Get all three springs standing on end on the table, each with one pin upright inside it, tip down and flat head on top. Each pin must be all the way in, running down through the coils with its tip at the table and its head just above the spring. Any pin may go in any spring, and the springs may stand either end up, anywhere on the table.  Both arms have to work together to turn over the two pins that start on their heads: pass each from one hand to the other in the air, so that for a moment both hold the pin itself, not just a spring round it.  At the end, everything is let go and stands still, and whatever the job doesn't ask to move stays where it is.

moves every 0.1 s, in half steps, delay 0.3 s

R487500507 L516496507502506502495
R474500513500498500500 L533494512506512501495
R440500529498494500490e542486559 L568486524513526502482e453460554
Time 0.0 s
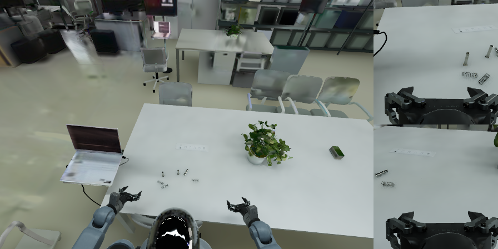C545 R582789368483559579598502519103e613733222 L419788383527558577594499467103e372740240

R419502544498492498490e556484591 L592484534517536503485e440452580
R401498549499490496485 L603482540519540503474
R396498552498490498490 L607482541518540501482
R390496555498490500486e502556608 L608478543520540500473
R395494558500492500490e488562608 L608478545520542500482
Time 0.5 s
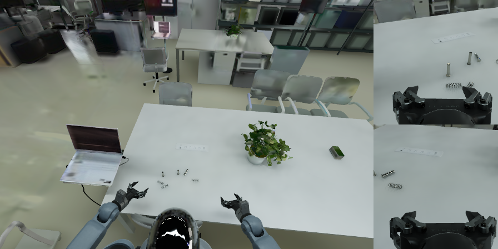C545 R564791376481562576597501524089e617737238 L441783390548548573581507442076e366737254

R399498558500492498485 L602480544520538498475
R395498558498492500490 L594476547520534496483
R397500558498492500486e485518627 L571484533514526497485
R401500557499490496490e486502631 L542488527510516498492
R401500557499490496485 L519496513504506499500
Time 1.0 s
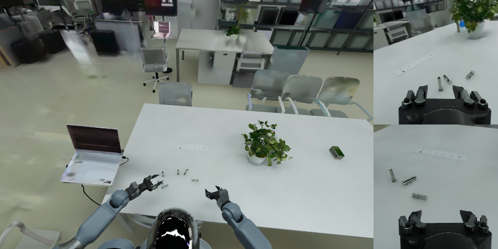C545 R539791389476563573595502530071e613750262 L467778399572536560558517420043e365742274

R401500557498492498490 L505500505
R401504557498492498485e455498618
R403502559499492496490
R409506558499494496487
R410510553498494498491e440492591
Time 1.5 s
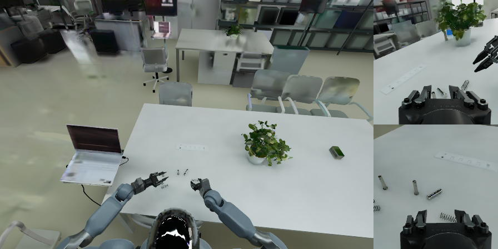C545 R513792403471565570593501538051e604754292 L472777402576533556553520417035e369748281

R434522547498496498491e455482574
R456526545499498496495
R479528528
R493520518e501474526
R502512510e510474519
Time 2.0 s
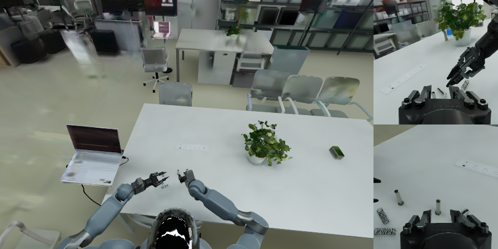C545 R492796416469567567591500542035e592752313 L472777402576533556553520417035e369748281

R505502505
hold
hold
hold
R500504508
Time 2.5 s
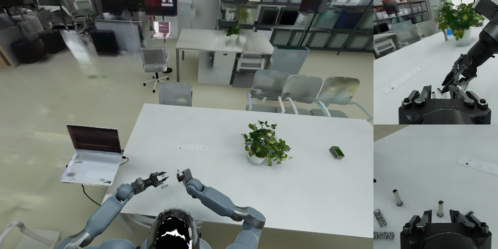C545 R491798417469567567591500542035e590749318 L472777402576533556553520417035e369748281

R496508513
R490518524e495474527
R485526531e491466536
R492526534
R493526528
R495518517
R496510511e500474520
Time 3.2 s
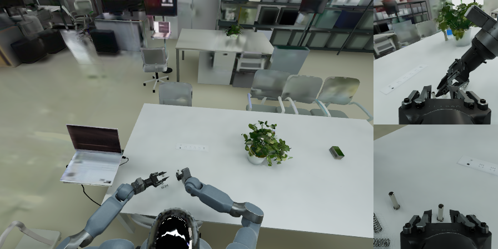C545 R488803423469567567591500542035e589745323 L472777402576533556553520417035e369748281

R497504507500500500465e504472520
R503498506502500500466
R502500502500500500478
R500502498500500500489
R500502498500500500489
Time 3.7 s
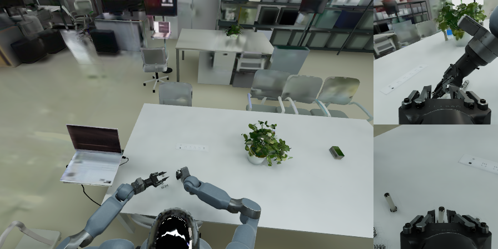C545 R487805426469567568591500542011e587743326 L472777402576533556553520417035e369748281

R500502498498500500489
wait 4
R500488500 L505502505
R500476500 L512504510
R499448494503494518490 L519510515
R500424490507490535490e565472469 L522512518
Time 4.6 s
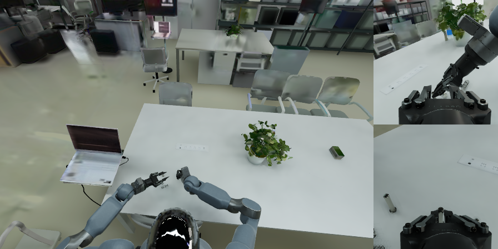C545 R488805425469568567591500542011e589742325 L473777403576533556552521417035e370749282

R508420478503482558490e589478441 L517510517
R502420465498470578490 L513508516
R517440470488468576490 L506504509
R519474490489480541490 L501502504
R520470498488478543490 L496502503
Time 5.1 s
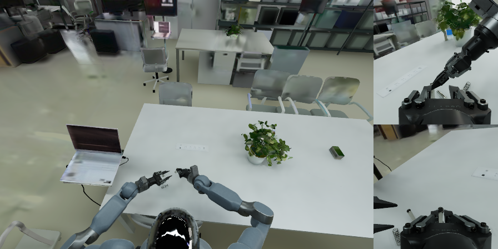C545 R485787419433546559574537556011e600739318 L478779406576533556552521417035e373752285

R503462485486470547490
R521486504485480531490e478518510
R512496508492492514490e483514507
R506498509
hold
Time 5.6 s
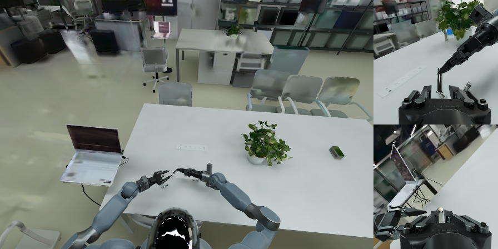C545 R487778414408519534537569563011e604740313 L478779407576533556553520417035e374753286

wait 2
L505504503
L512508508
L525514516
L533518522
L533518522
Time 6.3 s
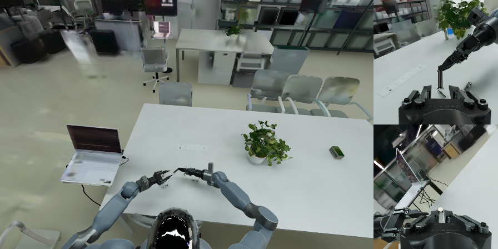C545 R488778415407517534536570562011e602741314 L479780408576533556553520417035e376754287

L526514522
L517508515
L510504510
L503502506500500500466
L500502502500500500466
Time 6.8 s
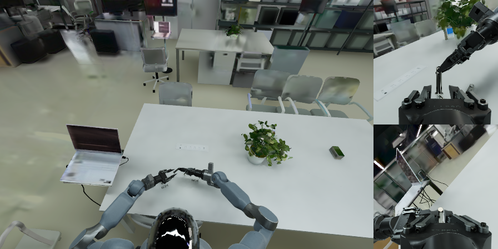C545 R488778415407517534536570562011e602741314 L487783413576533556552520417035e381759292

L500502500500500500478
L502502500500500500490
L500502500500500500490
L500502500500500500490
hold
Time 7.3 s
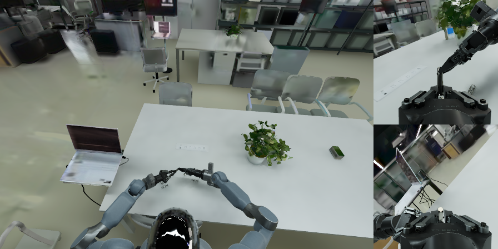C545 R488778415408518534536570562013e602741314 L487784413576533556553521417011e382759293

hold
hold
hold
R500500500498500500523
R500500500498500500523
R500502500500500500519
R500502500500500500506 L502496500
L502496500
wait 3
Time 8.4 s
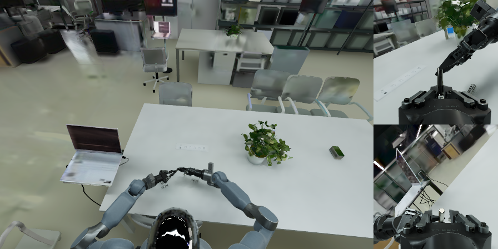C545 R488778415408517534536570562034e603740313 L487784413576533556552521417012e382759293

hold
R511500496
R523496492
R532498486515498491500 L493496495500502502490
R529498480529494482500 L488494490503502504490
R504506479551488470500 L475486484519512515490
R483510485570482459500 L471482475533524526490
R468512484577476455500 L467478474550534539490
R467512486579474453500e498490511 L471472473562542547490
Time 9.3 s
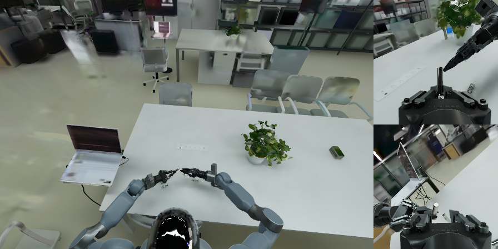C545 R494779412409523535542548577034e607738311 L485782411577533555548528417011e379756292

R467516486577472453500e494492513 L471472473564544547490
R463510485577468455500 L471472473565546545490
R465512486577464453500 L471474473567546544490
R463512487574462452500 L469472475569546542490
R463514487572460452500 L471470473568548538490
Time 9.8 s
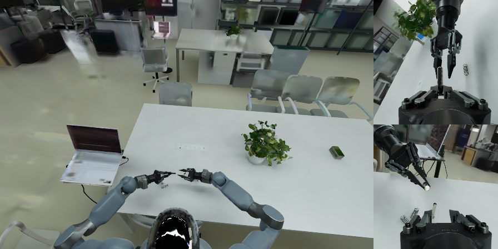C545 R487785409414538535522465591034e607733315 L477776403581538544496580440012e369743292

R462512483571456454500e482488526 L467470476568548538490
R465514484569452455500e480490526 L467470476570548536490
R463514487567452455500 L467470476569550534490e470428504
R463514489565450453500 L469472473569552532490e471424506
R465514484563446454500 L465474476571552531490
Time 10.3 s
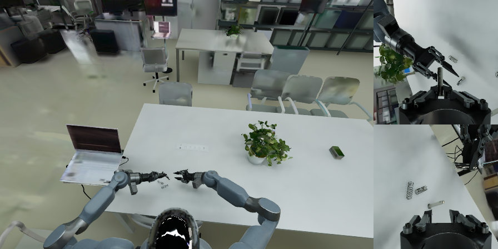C545 R479791406422552534464418544034e603727322 L470769396584543533451586513012e363733292

R465514486563442454500 L467474476572552527490
R467518486561440454500 L465472474574554527490e485452495
R467516486557438455500e460470538 L465474478568550524490e489458496
R469518487555438455500e456466539 L470476479563548521490
R468520490551438458500 L477484486545534512490
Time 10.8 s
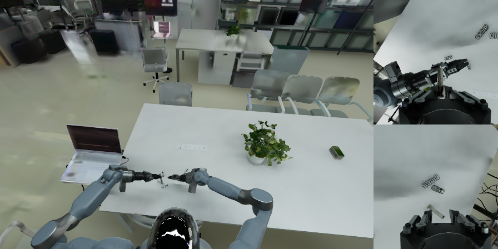C545 R470796403432567531427446458034e593717333 L461761387586548520462531587012e358720291

R470522489549438458500 L482488493528520507490
R473528499535452469500 L488496500513508506490
R476536500521468480500 L493498503
R487534508510486490500 L494500503
R489524506 L496500503
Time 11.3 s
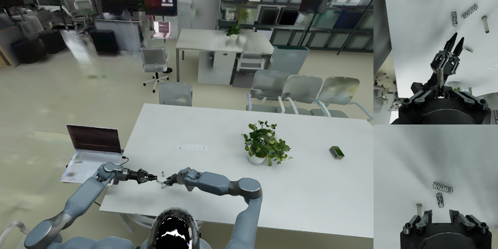C545 R462801401440575528450493414034e583710341 L458758384585550515483500599012e357715291

R497514505 L496500503
R500508498 L496500503
L496500503
hold
hold
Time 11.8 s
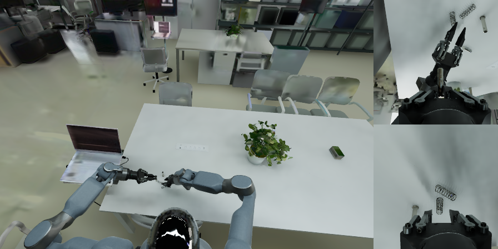C545 R460806402442577528455499411034e576709345 L457758384585550515483500598012e357715291

R494506503
R489510506
R479522510
R474530513
R476532513
R480528514
R488520510
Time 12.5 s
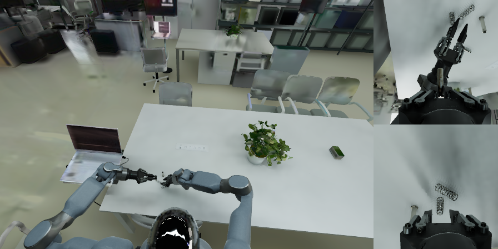C545 R456810404442576528456499410034e573712345 L457758385585550515482500598012e357715291

R493512505e493522497
R498504502502500500466e501516496
R498502500500500500466
R500500502500500500478
R500498502500500500486
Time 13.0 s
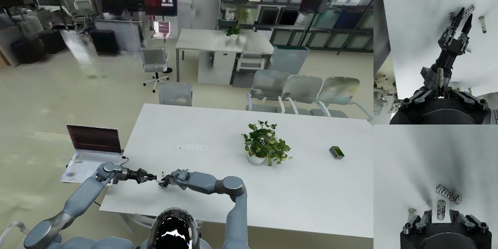C545 R453815406442576528456500410022e568716346 L457758385585550515482500598012e357715291

R500498500500500500486
R500498500500500500486
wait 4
R500490500
R500478500
R504452509496506503490
R509432517493514505490
R519412535486526511490
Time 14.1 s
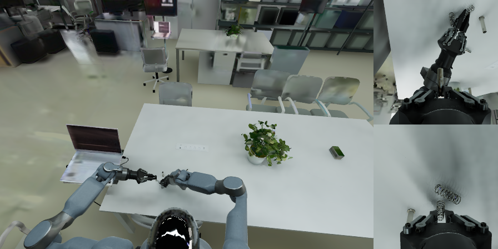C545 R453813406442577528456500410015e569715346 L457758385585550515482500598012e357715291

R524404542478534514490
R530398553477540517490
R531398555477542517490
R533400555475542517490e518456499
R533398557475542519490e514446501
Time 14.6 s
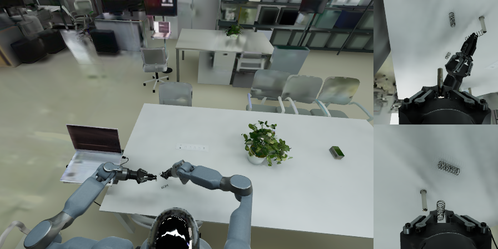C545 R458791414442576530435480426015e575710345 L457758385585550515482500598012e357715291

R542406559477546519490
R540416550473548521490
R540442529468554526490
R544462516463562529490e536504483
R548490493457566532490e544522475
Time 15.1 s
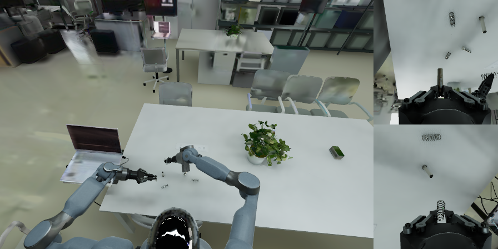C545 R467768426442574535419452467015e581704343 L457758385585550515482500598012e357715291

R546500485458568534490
R545504477456568539490
R543502478457568541490
R545504479457568541490
R543504478457568543490
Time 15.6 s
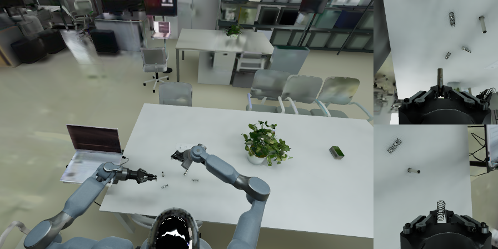C545 R481762427444570545446429546015e592711336 L457758385585550515482500598012e357715291

R540510474459564542490e528572454
R539518470461560542490e523578451
R532546455466552537490 L516508501
R526566444471544532490 L531518502
R517586430475538529490 L567536500
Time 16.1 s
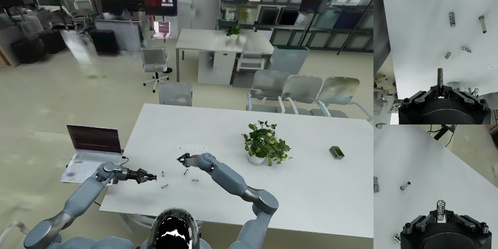C545 R491763422447568551509444583015e601723326 L457758385585550515482500598012e358717292

R521592429478534524490 L588550504
R523598425476532523490 L606554501
R518598423474534525490e522546433 L607554504
R519594427478534526490 L608556502
R517592428478534526490 L607558504
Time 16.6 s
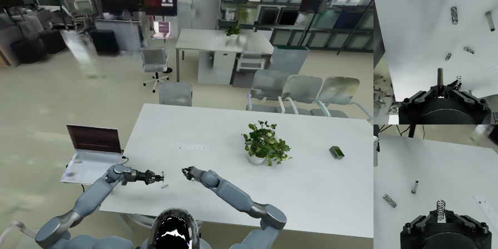C545 R498784407449566556552472581015e609734310 L473768387584551516481499598012e363727298

R515588438480528522490 L603558505
R510574453487520517490e510512466 L597556506
R508554476493510507490e508494490 L572550505
R506542489496502501490 L549546503
R504520501 L523532502
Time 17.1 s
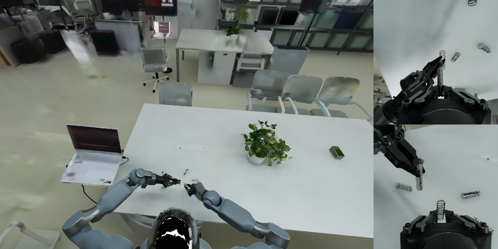C545 R502805392450564559576499565015e611745296 L500784389585551516482499598012e374742309

R502514498 L511520496
R500508498 L504510497
R500506498e502490510 L505504495
R500504498e503490507 L506500497
R504502501 L506500497
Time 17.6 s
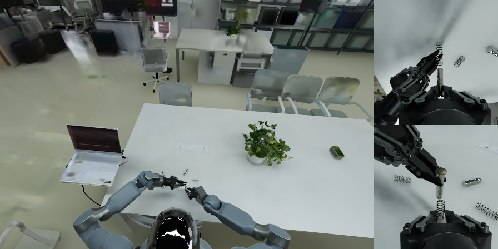C545 R503810391451564559577500564015e612744295 L505791390585551516482500598012e380748312

R504502501 L504502497
R502504498
hold
hold
hold
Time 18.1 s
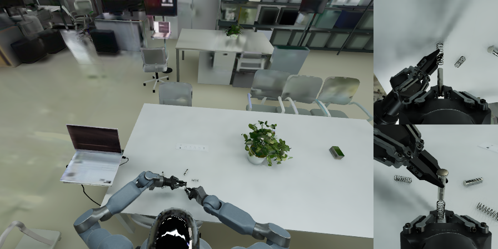C545 R502810391451564559577500564015e612743295 L506791390585550515482500598012e381748312

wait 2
L500504498
L499510496
L499512496
L500512498
L500510502
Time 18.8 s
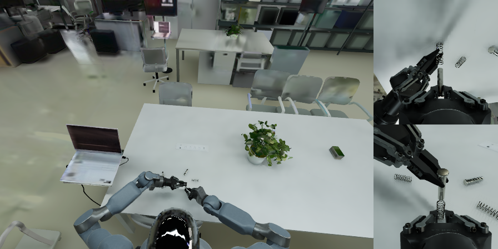C545 R502811391451564558576500564015e612743295 L506792390585550515483500598012e381748312

L500512502
L498512502
L498512500
L498510500
L500504500
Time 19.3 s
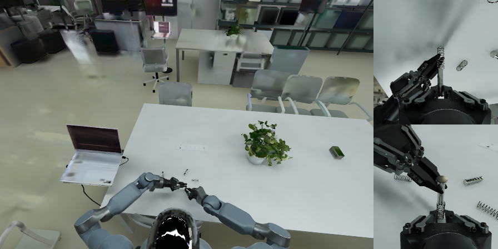C545 R502811391451565558576500564015e612743295 L506794389585550515483500598012e381749311

hold
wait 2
L500510500
L500520502
L500528502
L500530500
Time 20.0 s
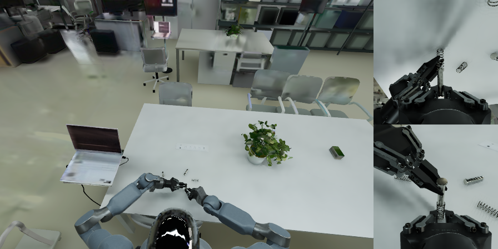C545 R502811391451565558576500564015e612743295 L506796389585550515482500598012e382750311

L498522500
L498516500
L500506502500500500524
L500502500500500500524e497494507
L500500500500500500519
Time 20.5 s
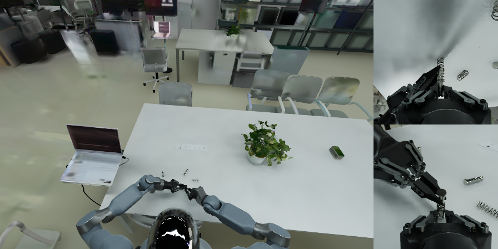C545 R502811391451565558576500564015e612743295 L506802390585550515482500598012e382751311

L496500503500500500505
L496498503
L496498503
hold
hold
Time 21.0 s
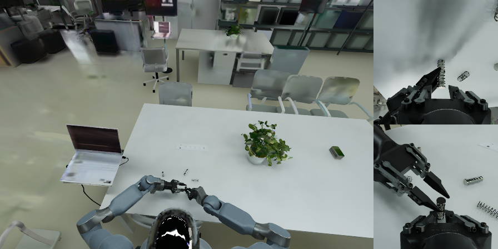C545 R502811391451565558576500564015e612743295 L506802390585550515482500598034e382750311

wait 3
R500500500500500500518 L491494498
R500500500500500500518 L483486497
R500500500500500500515 L462474501
L445466502500498502500
R505492495e510478508 L421472525499492506500
R510484488e517470505 L413478537498488509500
R512464486504498501500 L400486551498484513500
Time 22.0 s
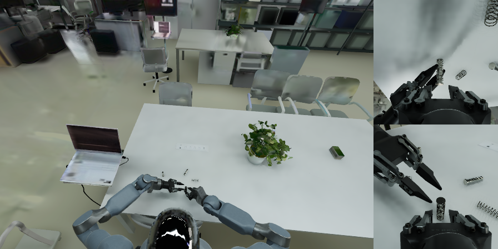C545 R502811391451565558576500564032e613742295 L498798390585551516481500598034e378746310

R509448482509496502500 L395490556498484513500
R488426502521488506500 L393492559498484513500
R466410525534482510500 L393494561496484513500
R458410536538484509500 L397494560496484511500
R457416541538484509500 L399496560496484511500
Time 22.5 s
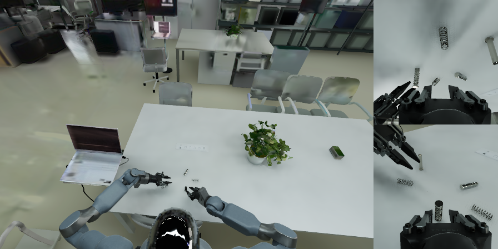C545 R504799390447558562574496567032e617737294 L472794402576560525469500595034e370737307

R465442531528488507500 L430510548498486509500
R482468522517494505500e491514504 L461520540499490506500
R489488508509496502500e494512499 L492526520
L508520511
R500504498 L509512504
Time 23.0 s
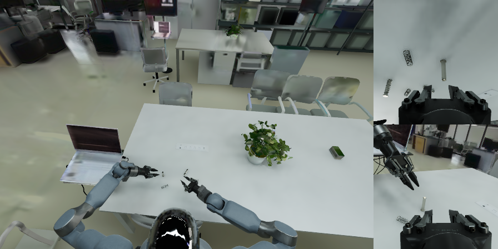C545 R494779398435533568566480572032e617736296 L452795415568567532458500591034e368733307

R500504498 L504504501
R500504498
R500504498
hold
hold
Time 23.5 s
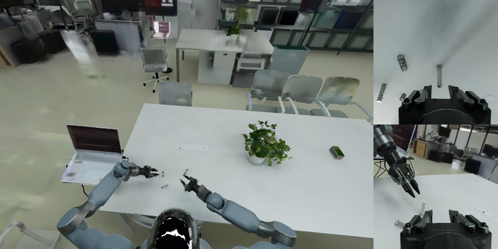C545 R494779399435533568566480572032e616737296 L453798416567567532458500591034e371735310

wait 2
L509506502
L513510506
L522520508
L527526513
L529528513
L525524514
L514516510
L507510507
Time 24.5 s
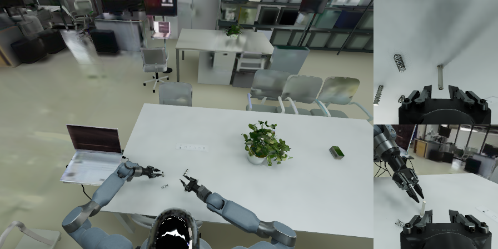C545 R494779399435533568566480572032e616737296 L459803418567567531458500591034e373737312

L501504504500500500467
L500502502500500500467
L500500502500500500479
L500500500500500500490
L500500500500500500490
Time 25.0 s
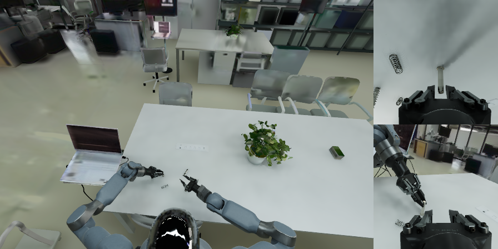C545 R494779399435533568566480572032e616737296 L461805420567567532458500591011e376739314

L500500500498500500490
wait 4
L500488500
L500476500
L517452493495496485490
L530432486489490472490
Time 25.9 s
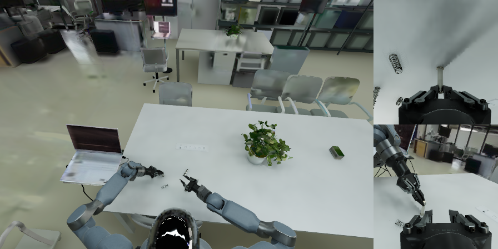C545 R494779399435533568566480572032e616737296 L461805420567567531458501591012e376740314

L554432472475488452490
L576432461463486434490
L580442459451492434490
L576448459447498437490e529536505
L553456478463500452490e520518510
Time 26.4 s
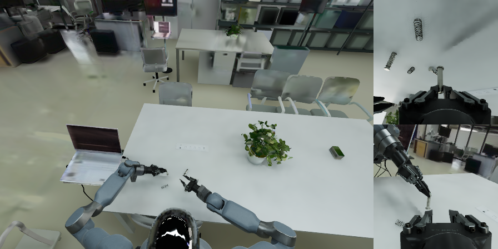C545 R494779399435533568566480572032e616737296 L476786413588541525458539582012e377743312

L529484482472502473490
L513492493486502488490
L502496500
hold
hold
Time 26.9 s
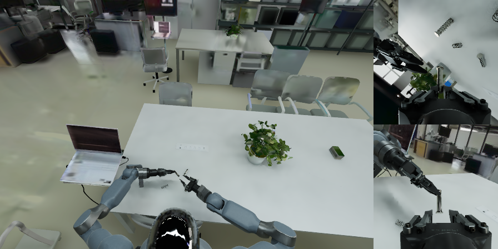C545 R494779399435533568566480572032e616737296 L486778408597518517476570567012e381749312

hold
R495502505
R490504510
R480510522
R475514531
R475514531
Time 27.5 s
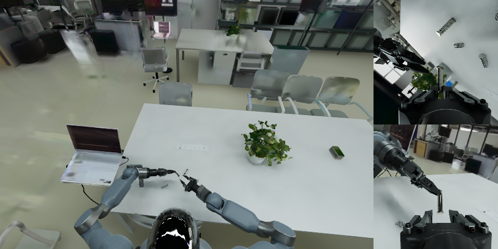C545 R492780400435533568566480573032e614739298 L486778408597518517476570567012e382749312

R479512528
R488508521
R494504513
R499502506500502498468
R500500502500500500468
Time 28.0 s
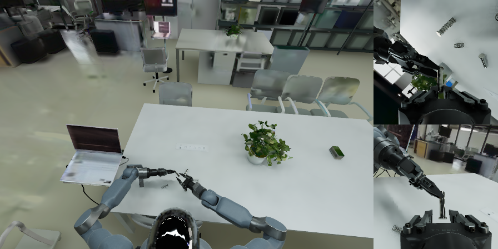C545 R486783406435533568566480573032e610742303 L486778408597518517476570567012e382749312

R500496502500500500480
R500498500500500500489
R500498500500500500489
R500498500500500500489
hold
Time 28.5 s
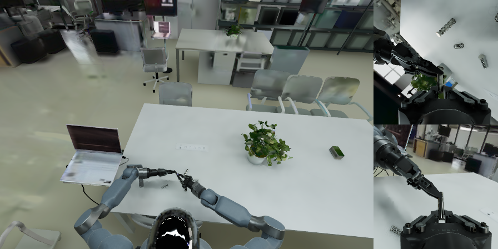C545 R486783406435533569566480572011e609742303 L486778408597518517476570567013e381749312

hold
hold
hold
L500500500502500500524
L500500500502500500524
L500502500500500500519
L502504498498500500505
L502504498
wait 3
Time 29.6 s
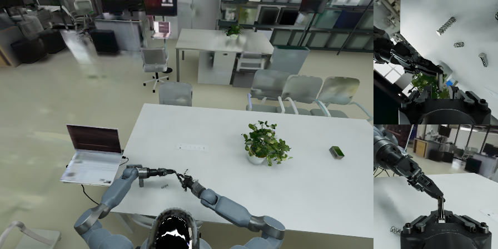C545 R486783406435533568566480572011e609742303 L486777408597517517476570568034e381748312

hold
L487500498
L475496495
R505498495502500498490 L448508485511498516500
R511496492503498495490 L430522476522498529500
R514494489518490478490 L426542465536502552500e429422456
R517492491533482461490 L428566454546506573500e428408452
R514492497545474447490 L439564444543518575500
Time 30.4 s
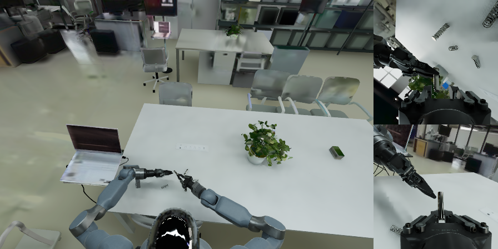C545 R488783405435534568564475573011e610739304 L474782405592532521464556574034e373741307

R511496504555470435490 L449566442534524575500
R509496506556468430490 L469562463523520557500
R509498504556466430490 L491554475513518536500
R510494508556464430490e504456524 L504540491505510517500
R511500506554464429490e502458522 L512522500
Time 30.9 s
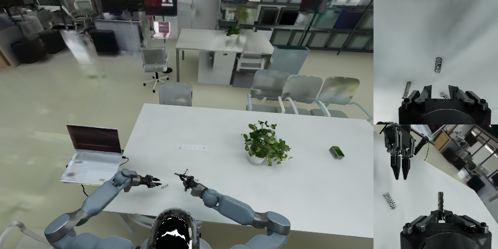C545 R491783405438538568514419558011e613729308 L458802395562574527457503590034e364728300

R512498508554462431490 L505510505
R509498506554460431490 L501504504
R508498509552460431490
R507498507552460431490 Le497488507
R510498508552458431490 Le497488507
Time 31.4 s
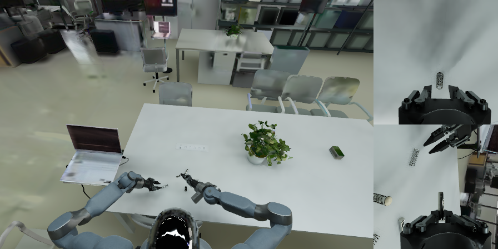C545 R495784407440543568449414509011e613717315 L459806394559577526460500591034e364728302

R509500506550456432490e492456520 L496498503
R509498506549458434490e491460516
R510500508545460439490
R505500505531470458490
R505498505519482472490
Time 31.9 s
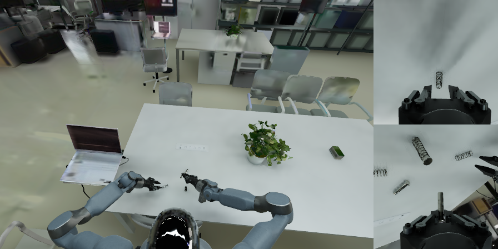C545 R497784409443548567418471451011e611705321 L459806394559576526460500592034e364727303

R502500502510492486490
hold
hold
hold
hold
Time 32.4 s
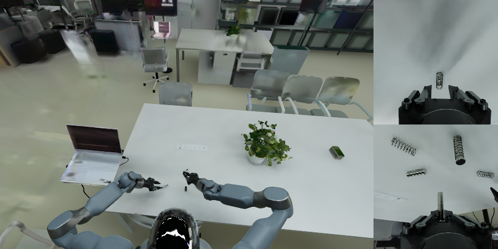C545 R498784409445550566423499436011e609698324 L459806394559577526460500592034e364728303

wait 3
L504506501
L509512504
L521524506
L528532509500498500500
L528532509
L523532506
L515524503
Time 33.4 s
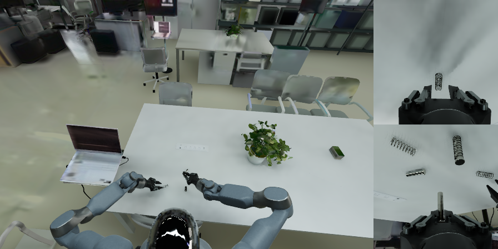C545 R498784409444550566423499436011e609698324 L462810396559576527459499591034e366730305

L508516500
L504508499498500500467e501494508
L504506497498500500467e500492508
L500500502500500500479
L498500500500500500486
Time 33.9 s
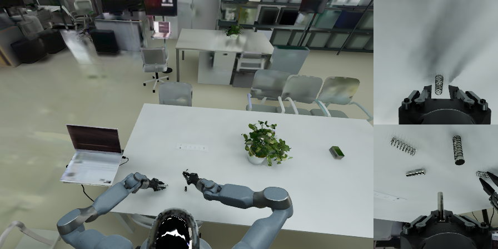C545 R498784409444550566423499436011e609698324 L466815397559577526459500591019e369733307

L500500500500500500486
L502500500500500500486
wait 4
L500488500
L500478500
L501464504491488494490
L503458506479474488490
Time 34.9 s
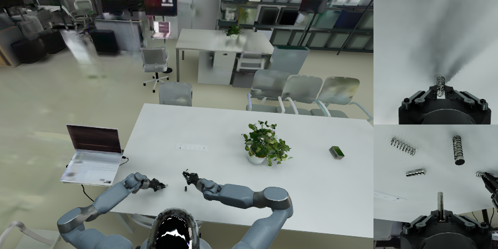C545 R498784409444550566423499436011e609698324 L466815397558577526459500591015e369733308

L505472513464456480490
L505490515449442475490e511516506
L505500517442436472490e508494521
L502500522440434473490
L502502522434430472490
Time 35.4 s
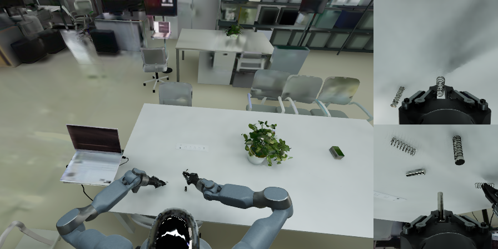C545 R498784409444550566423499436011e609698324 L468806399563574524432536564015e369733309

L504504522427426471490
L506504519423424470490
L506500521419422468490e513496526
L506504519415422467490e513494528
L504502524413424469490
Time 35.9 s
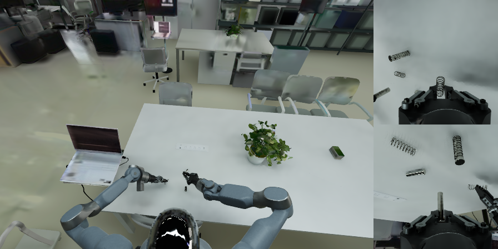C545 R498784409444550566423499436011e609698324 L470805404567571523427568499015e372733313

R488500502 L504504522415426471490
R474502505 L504502524422432476490
R441506513 L502502522427440479490
R418510517 L504500522427442479490
R402512518 L502508522440450485490
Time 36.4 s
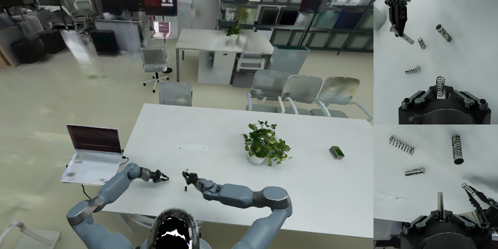C545 R494784410444550566423500436011e603700328 L473805410573567516481542411015e377736319

R402516522 L501516518453462488490
R428520518e443540533 L501524508472478493490e519526503
R454524513e463540517 L497530505489490498490e514524497
R483526509 L498522498
R495518505 L498514498
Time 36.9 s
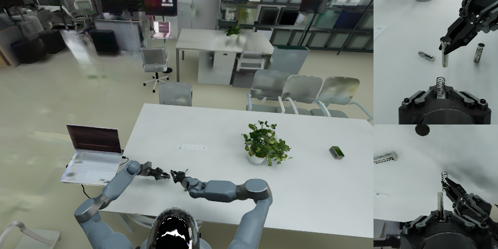C545 R472786413443550566424500435011e591704338 L474807414575564514516502401015e381740321

R505510505 L500506502
R502506502 L500504502
hold
hold
hold
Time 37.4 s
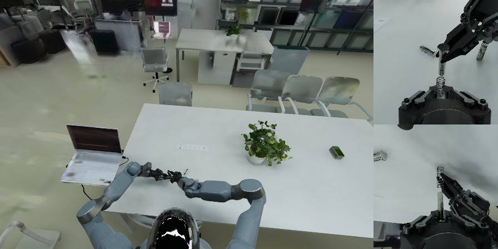C545 R470790415444550566423500436011e588709339 L473810414575564513518500402015e383742321

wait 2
R498504500
R496508501
R498510498
R500510500
R500510500
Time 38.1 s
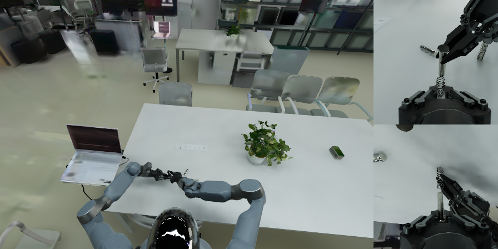C545 R469791415444550566423500436011e587710340 L473810414575564514518500402015e383742321

R500510500
R500510500
R500512500
R500512500
R502514500
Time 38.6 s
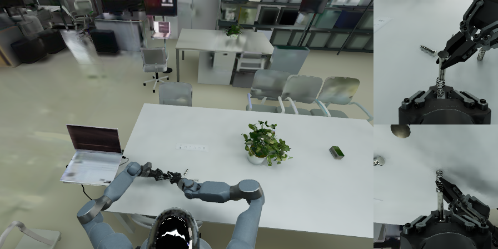C545 R469794415444550566423500436011e586711340 L473810414575564514518500402015e383742321

R502508500
R500504500
hold
hold
R500510500
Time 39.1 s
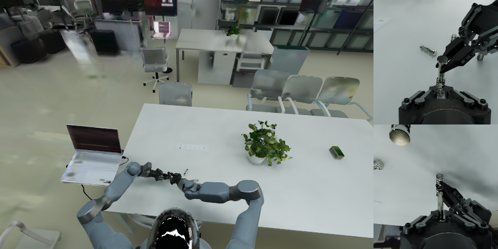C545 R469795415444550566423500436011e586712340 L473810414575564514518500402015e383742321

R500520502
R500528500
R500530502
R500524500
R502516500
R500506500500500500523
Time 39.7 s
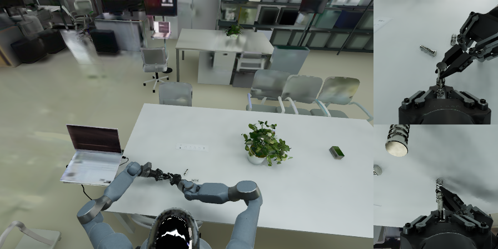C545 R469801415444550566423500436011e584715340 L473810414575564514518500402015e383742321

R500502502500500500523
R500500500500500500519
R500500500500500500505
hold
hold
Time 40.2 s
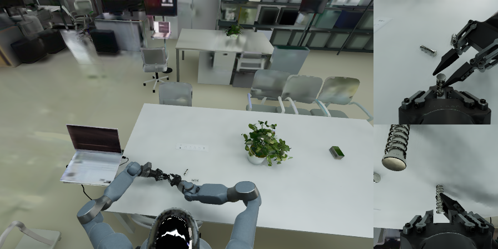C545 R470802415445550566423500436032e584716340 L473810414575564514518500402015e383742321

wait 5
R505492493 L500500500500500500518
R510484486 L500500500500500500518
R530476478500494498500 L500500500500500500515
R554470476497490496500 L500500500500500500505
R587478488494478491500 L494494499
R603490495492462487500 L487486496
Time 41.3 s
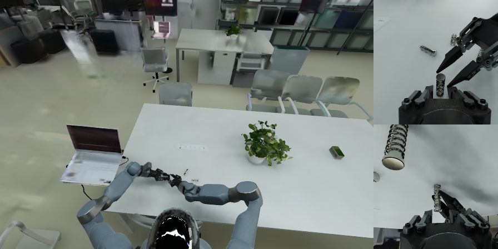C545 R473799411442551563426499433033e590711337 L473810414575564514518500402032e382742321

R629500515491458483500 L475464497500494498500
R637504523492456481500 L469446496500488498500
R642504528494456479500e519468484 L481424497502472498500
R642506532496456478500e502482498 L502408498503456493500
R636506533498458480500 L541416492503456495500
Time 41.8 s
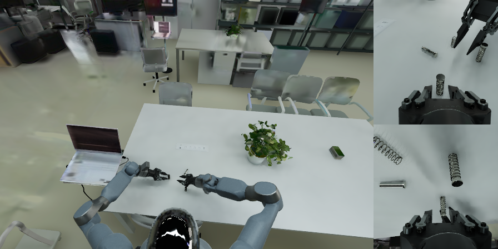C545 R495798406429562534455498411033e601700331 L468804413575564517523500403032e379740317

R630510533502458479500 L568432493502460500500
R595520529503470483500 L601456497498470500500
R562528527502482487500 L617480505496476503500
R523532512501490494500 L615502507492474510500e532426614
R505526513 L594512513487472519500e549412633
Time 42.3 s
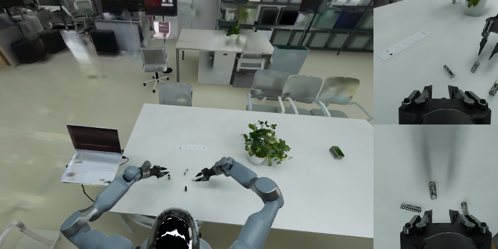C545 R525801409433575503495499400033e599696333 L476787417562563547560500420032e375737313

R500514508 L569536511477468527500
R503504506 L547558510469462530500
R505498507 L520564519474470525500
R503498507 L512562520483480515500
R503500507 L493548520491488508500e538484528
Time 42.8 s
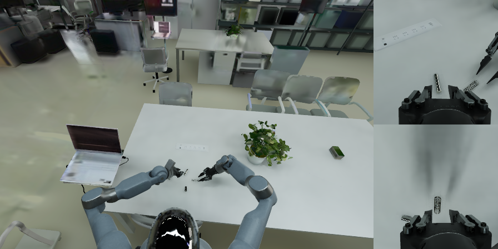C545 R527806409435576499500499400033e594699336 L500797418532582547583499445032e391728338

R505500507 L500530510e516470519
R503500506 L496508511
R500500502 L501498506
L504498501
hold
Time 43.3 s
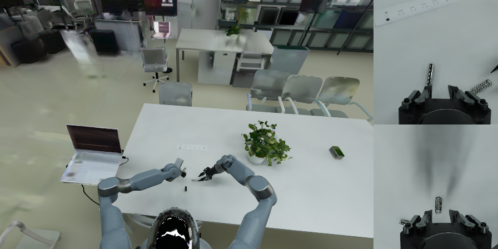C545 R527806410435576500500500400033e594699336 L500805421525586544587500451032e402724347

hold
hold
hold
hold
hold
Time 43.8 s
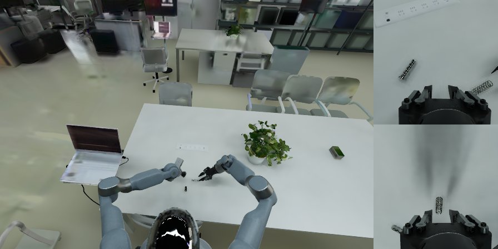C545 R527806410435576500500500400033e594699336 L500805421525586544587500451032e401723347

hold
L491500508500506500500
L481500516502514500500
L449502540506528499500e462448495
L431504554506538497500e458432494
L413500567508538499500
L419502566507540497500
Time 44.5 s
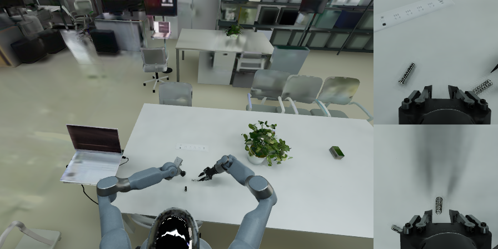C545 R527806410435576500500500400033e594699336 L497805425535585540576499435032e399719346

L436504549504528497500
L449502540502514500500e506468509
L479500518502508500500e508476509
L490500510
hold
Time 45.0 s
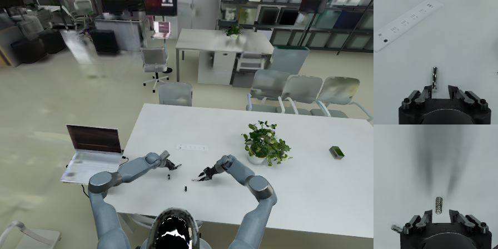C545 R527806410435576500500500400033e594699336 L483805436548582532556499417032e394709346

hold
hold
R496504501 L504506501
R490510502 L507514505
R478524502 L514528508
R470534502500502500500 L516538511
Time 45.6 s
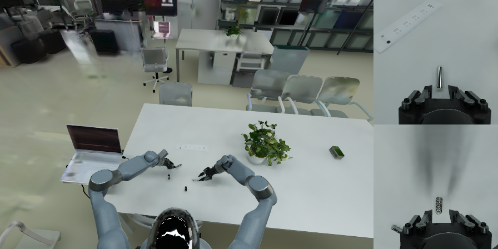C545 R527807410435576500499500400033e594700337 L483806438548582532555500417032e397708348

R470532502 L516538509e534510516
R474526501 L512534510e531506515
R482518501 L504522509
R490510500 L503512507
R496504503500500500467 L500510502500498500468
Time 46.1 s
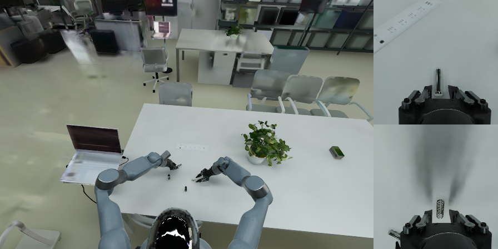C545 R521814410436577501499500400033e591703338 L488813440548582532555500416032e402710350

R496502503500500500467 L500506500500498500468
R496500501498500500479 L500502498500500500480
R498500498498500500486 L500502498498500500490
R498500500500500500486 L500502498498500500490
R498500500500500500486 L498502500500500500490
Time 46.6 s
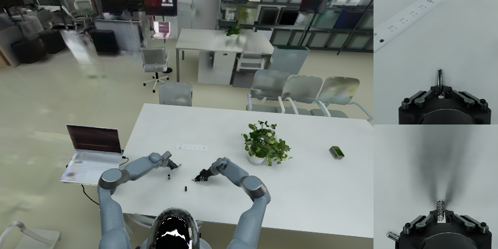C545 R520815410436577501499500400015e590704339 L488814441548582533556501417011e404711351

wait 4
R498490500 L500490498
R500480500 L500480498
R502466500492512501490 L500466500
R506460499484524503490 L501456504
R509470492471542506490 L501466504
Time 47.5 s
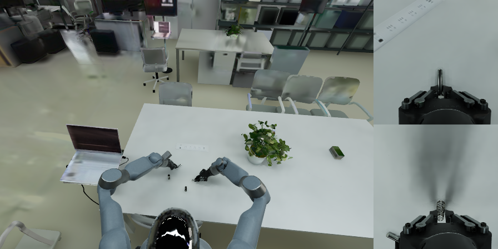C545 R520812410436577500497498400015e591703338 L488813440548582532555500417011e403709351

R512480488456558506490 L503480504
R515492485449566508490 L500492502e507478505
R514494487447570508490 L500492502e507476507
R517500483445570510490 L508490499509510504490
R515500481443568513490 L521488490515520505490
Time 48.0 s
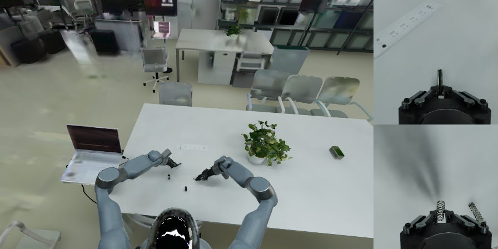C545 R523807409434574506451462421015e598701333 L487808440548582532556500417011e402706351

R517500483443568513490 L538484473529542513490
R515498485443568513490 L550478460542560519490
R517498483442566515490e523492479 L562474450547570524490
R515500481444566515490e517480485 L563474447552574527490
R521502482441568513490 L569472444554574527490e511464504
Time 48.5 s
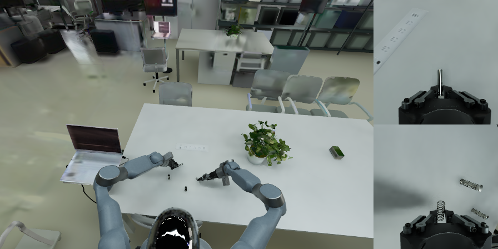C545 R527806406431571511428432487015e606703326 L493805436549579535528524407011e403700351

R521500482438570516490 L565474443554572529490e513468504
R523500479436570518490 L565474443554570529490
R523500481435570520490 L567472445557570530490
R521500482437568520490e530512464 L565474445557568532490
R519500482441564519490e531520458 L563476444557568534490
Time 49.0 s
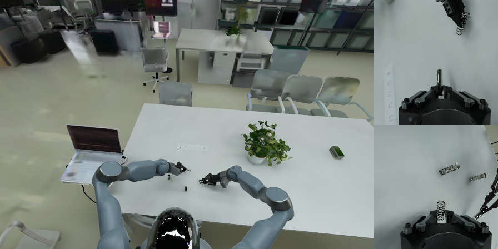C545 R531805402429568518456437564015e611701321 L508799424553574541458565437011e407689353

R515500481443562523490 L561474446560566536490e556452508
R515502481443560523490 L559474448560564536490e560454505
R511510484455546519490 L559476446560562536490
R508518488468532514490 L558476449562562537490
R506524491481518508490 L556480449560558540490
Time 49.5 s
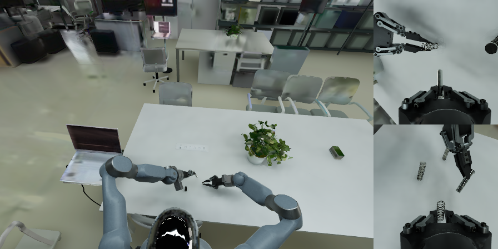C545 R536805399428565525519484597015e617703313 L525793410558568546420558516011e423676355

R505526495494506503490e501522496 L552482452558554538490e580466491
R504518499e499518496 L538494464542540529490e538496499
R504512499 L524506477528522517490
R502504502 L514514485514512508490
R502504500 L505514493e478530512
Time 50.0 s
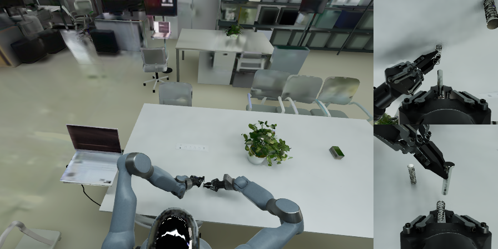C545 R536810397427564526534500594015e618706311 L538789399560562550432507573011e442666354

R504502499 L496508503e468526512
R504502497
R502502500 L502496502
L502496502
L502496502
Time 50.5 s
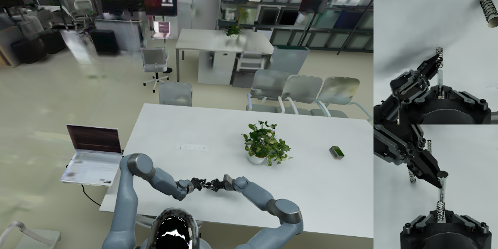C545 R537810397427563527534500594015e618707311 L539792397561561551436500577011e442670356

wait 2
L498504500
L496510499
L496512499e467532510
L498514498e456542512
L498514500
L502512498
L500512498e471534507
L498514500e463542507
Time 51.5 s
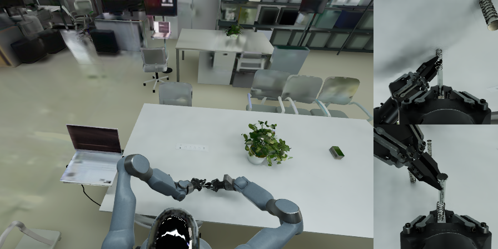C545 R537810397427563527534500594015e618707311 L539794397561561551436500577011e437675357

L496512499
L496510499
L496510499
L496508499
L496508499
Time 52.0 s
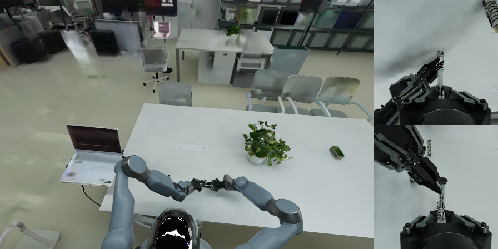C545 R537810398427563527534500594015e618707311 L540795397562560551436500577011e434681358

L495508497
L495508497
L496508499
L496508499
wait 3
L500508500
L500518500
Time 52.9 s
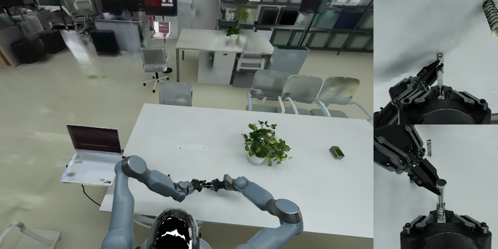C545 R537810398427564527534500594015e618707311 L539796397561561551436500577011e433683359

L500526500e485540505
L500526502e478548504
L500520502
L502512502
L502504502500500500524
L502500502500500500524e488514500
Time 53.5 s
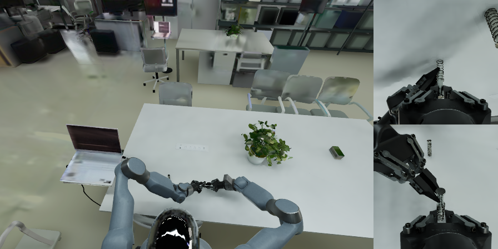C545 R537810397427563526534500594015e618707311 L539802397561561551436500577011e431688359

L502498502500500500519e488512500
L502496502500498498505
L504496501
L504496501
L504496499
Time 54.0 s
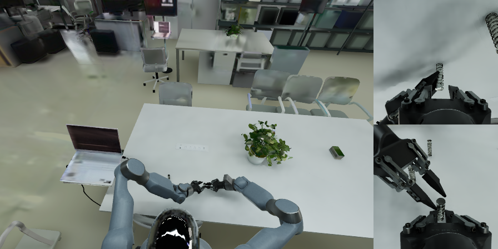C545 R537810397427563526534500594015e618707311 L539803397560562551436500576034e430690359

hold
hold
hold
hold
R500500500500500500517 L493492495
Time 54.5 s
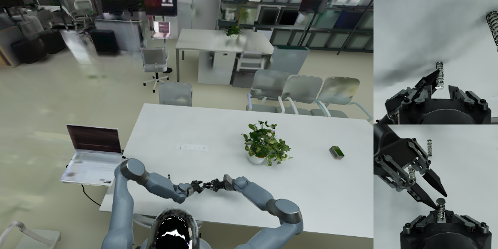C545 R537810397427564526534500594016e618707311 L539802397560561551435500576034e428689359

R500500500500500500517 L488484490
R500500500500500500515 L476462482
R498496502500500500505 L465444476e440468485
R506488499 L458428473500502500513e429460479
R511482496 L460420471500502500513
R529460493 L473434477500502500512
R538442487 L483456483500502500506
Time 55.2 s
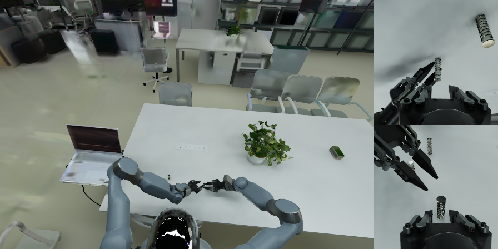C545 R537810397428564526534500594031e619706309 L532792393560561551435500576038e421684357

R545424490502500500514 L492480491
R542414486500500502514 L497494496
R529428493500500502514e522484453
R518450499502500500507e514496467
R502476498
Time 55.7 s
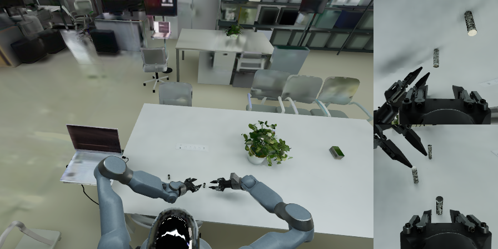C545 R548796393428564526534501594043e624701302 L528782390561561551436500577050e413677353

R500492498
R496496501
R496496501
R498496500
R498496500
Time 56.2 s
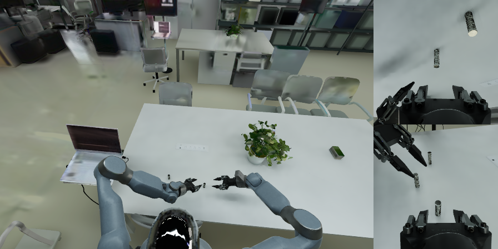C545 R550790393428564526534500594049e626699296 L528782390561561551436500577050e413677353

R498496500
hold
hold
hold
hold
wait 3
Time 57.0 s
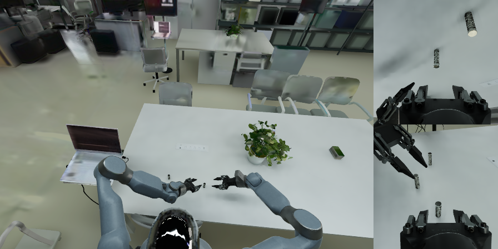C545 R550790393428564526534500594049e626699296 L528782390561561551436500577050e413676353

hold
hold
hold
hold
hold
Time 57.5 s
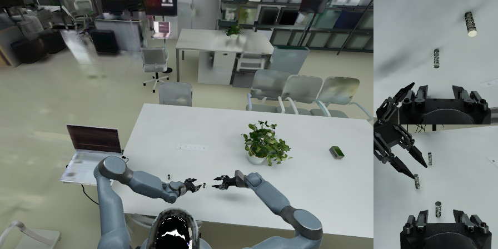C545 R550790393428564526534500594049e626699296 L528782390561561551436500577050e413676353

hold
hold
hold
hold
hold
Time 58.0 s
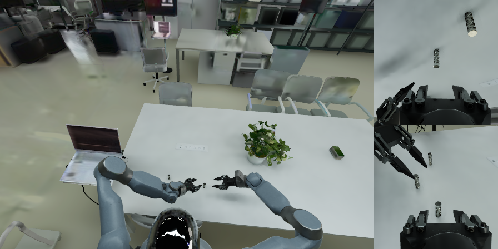C545 R550790393428564526534500594049e626699296 L528782390561561551436500577050e413676353

done
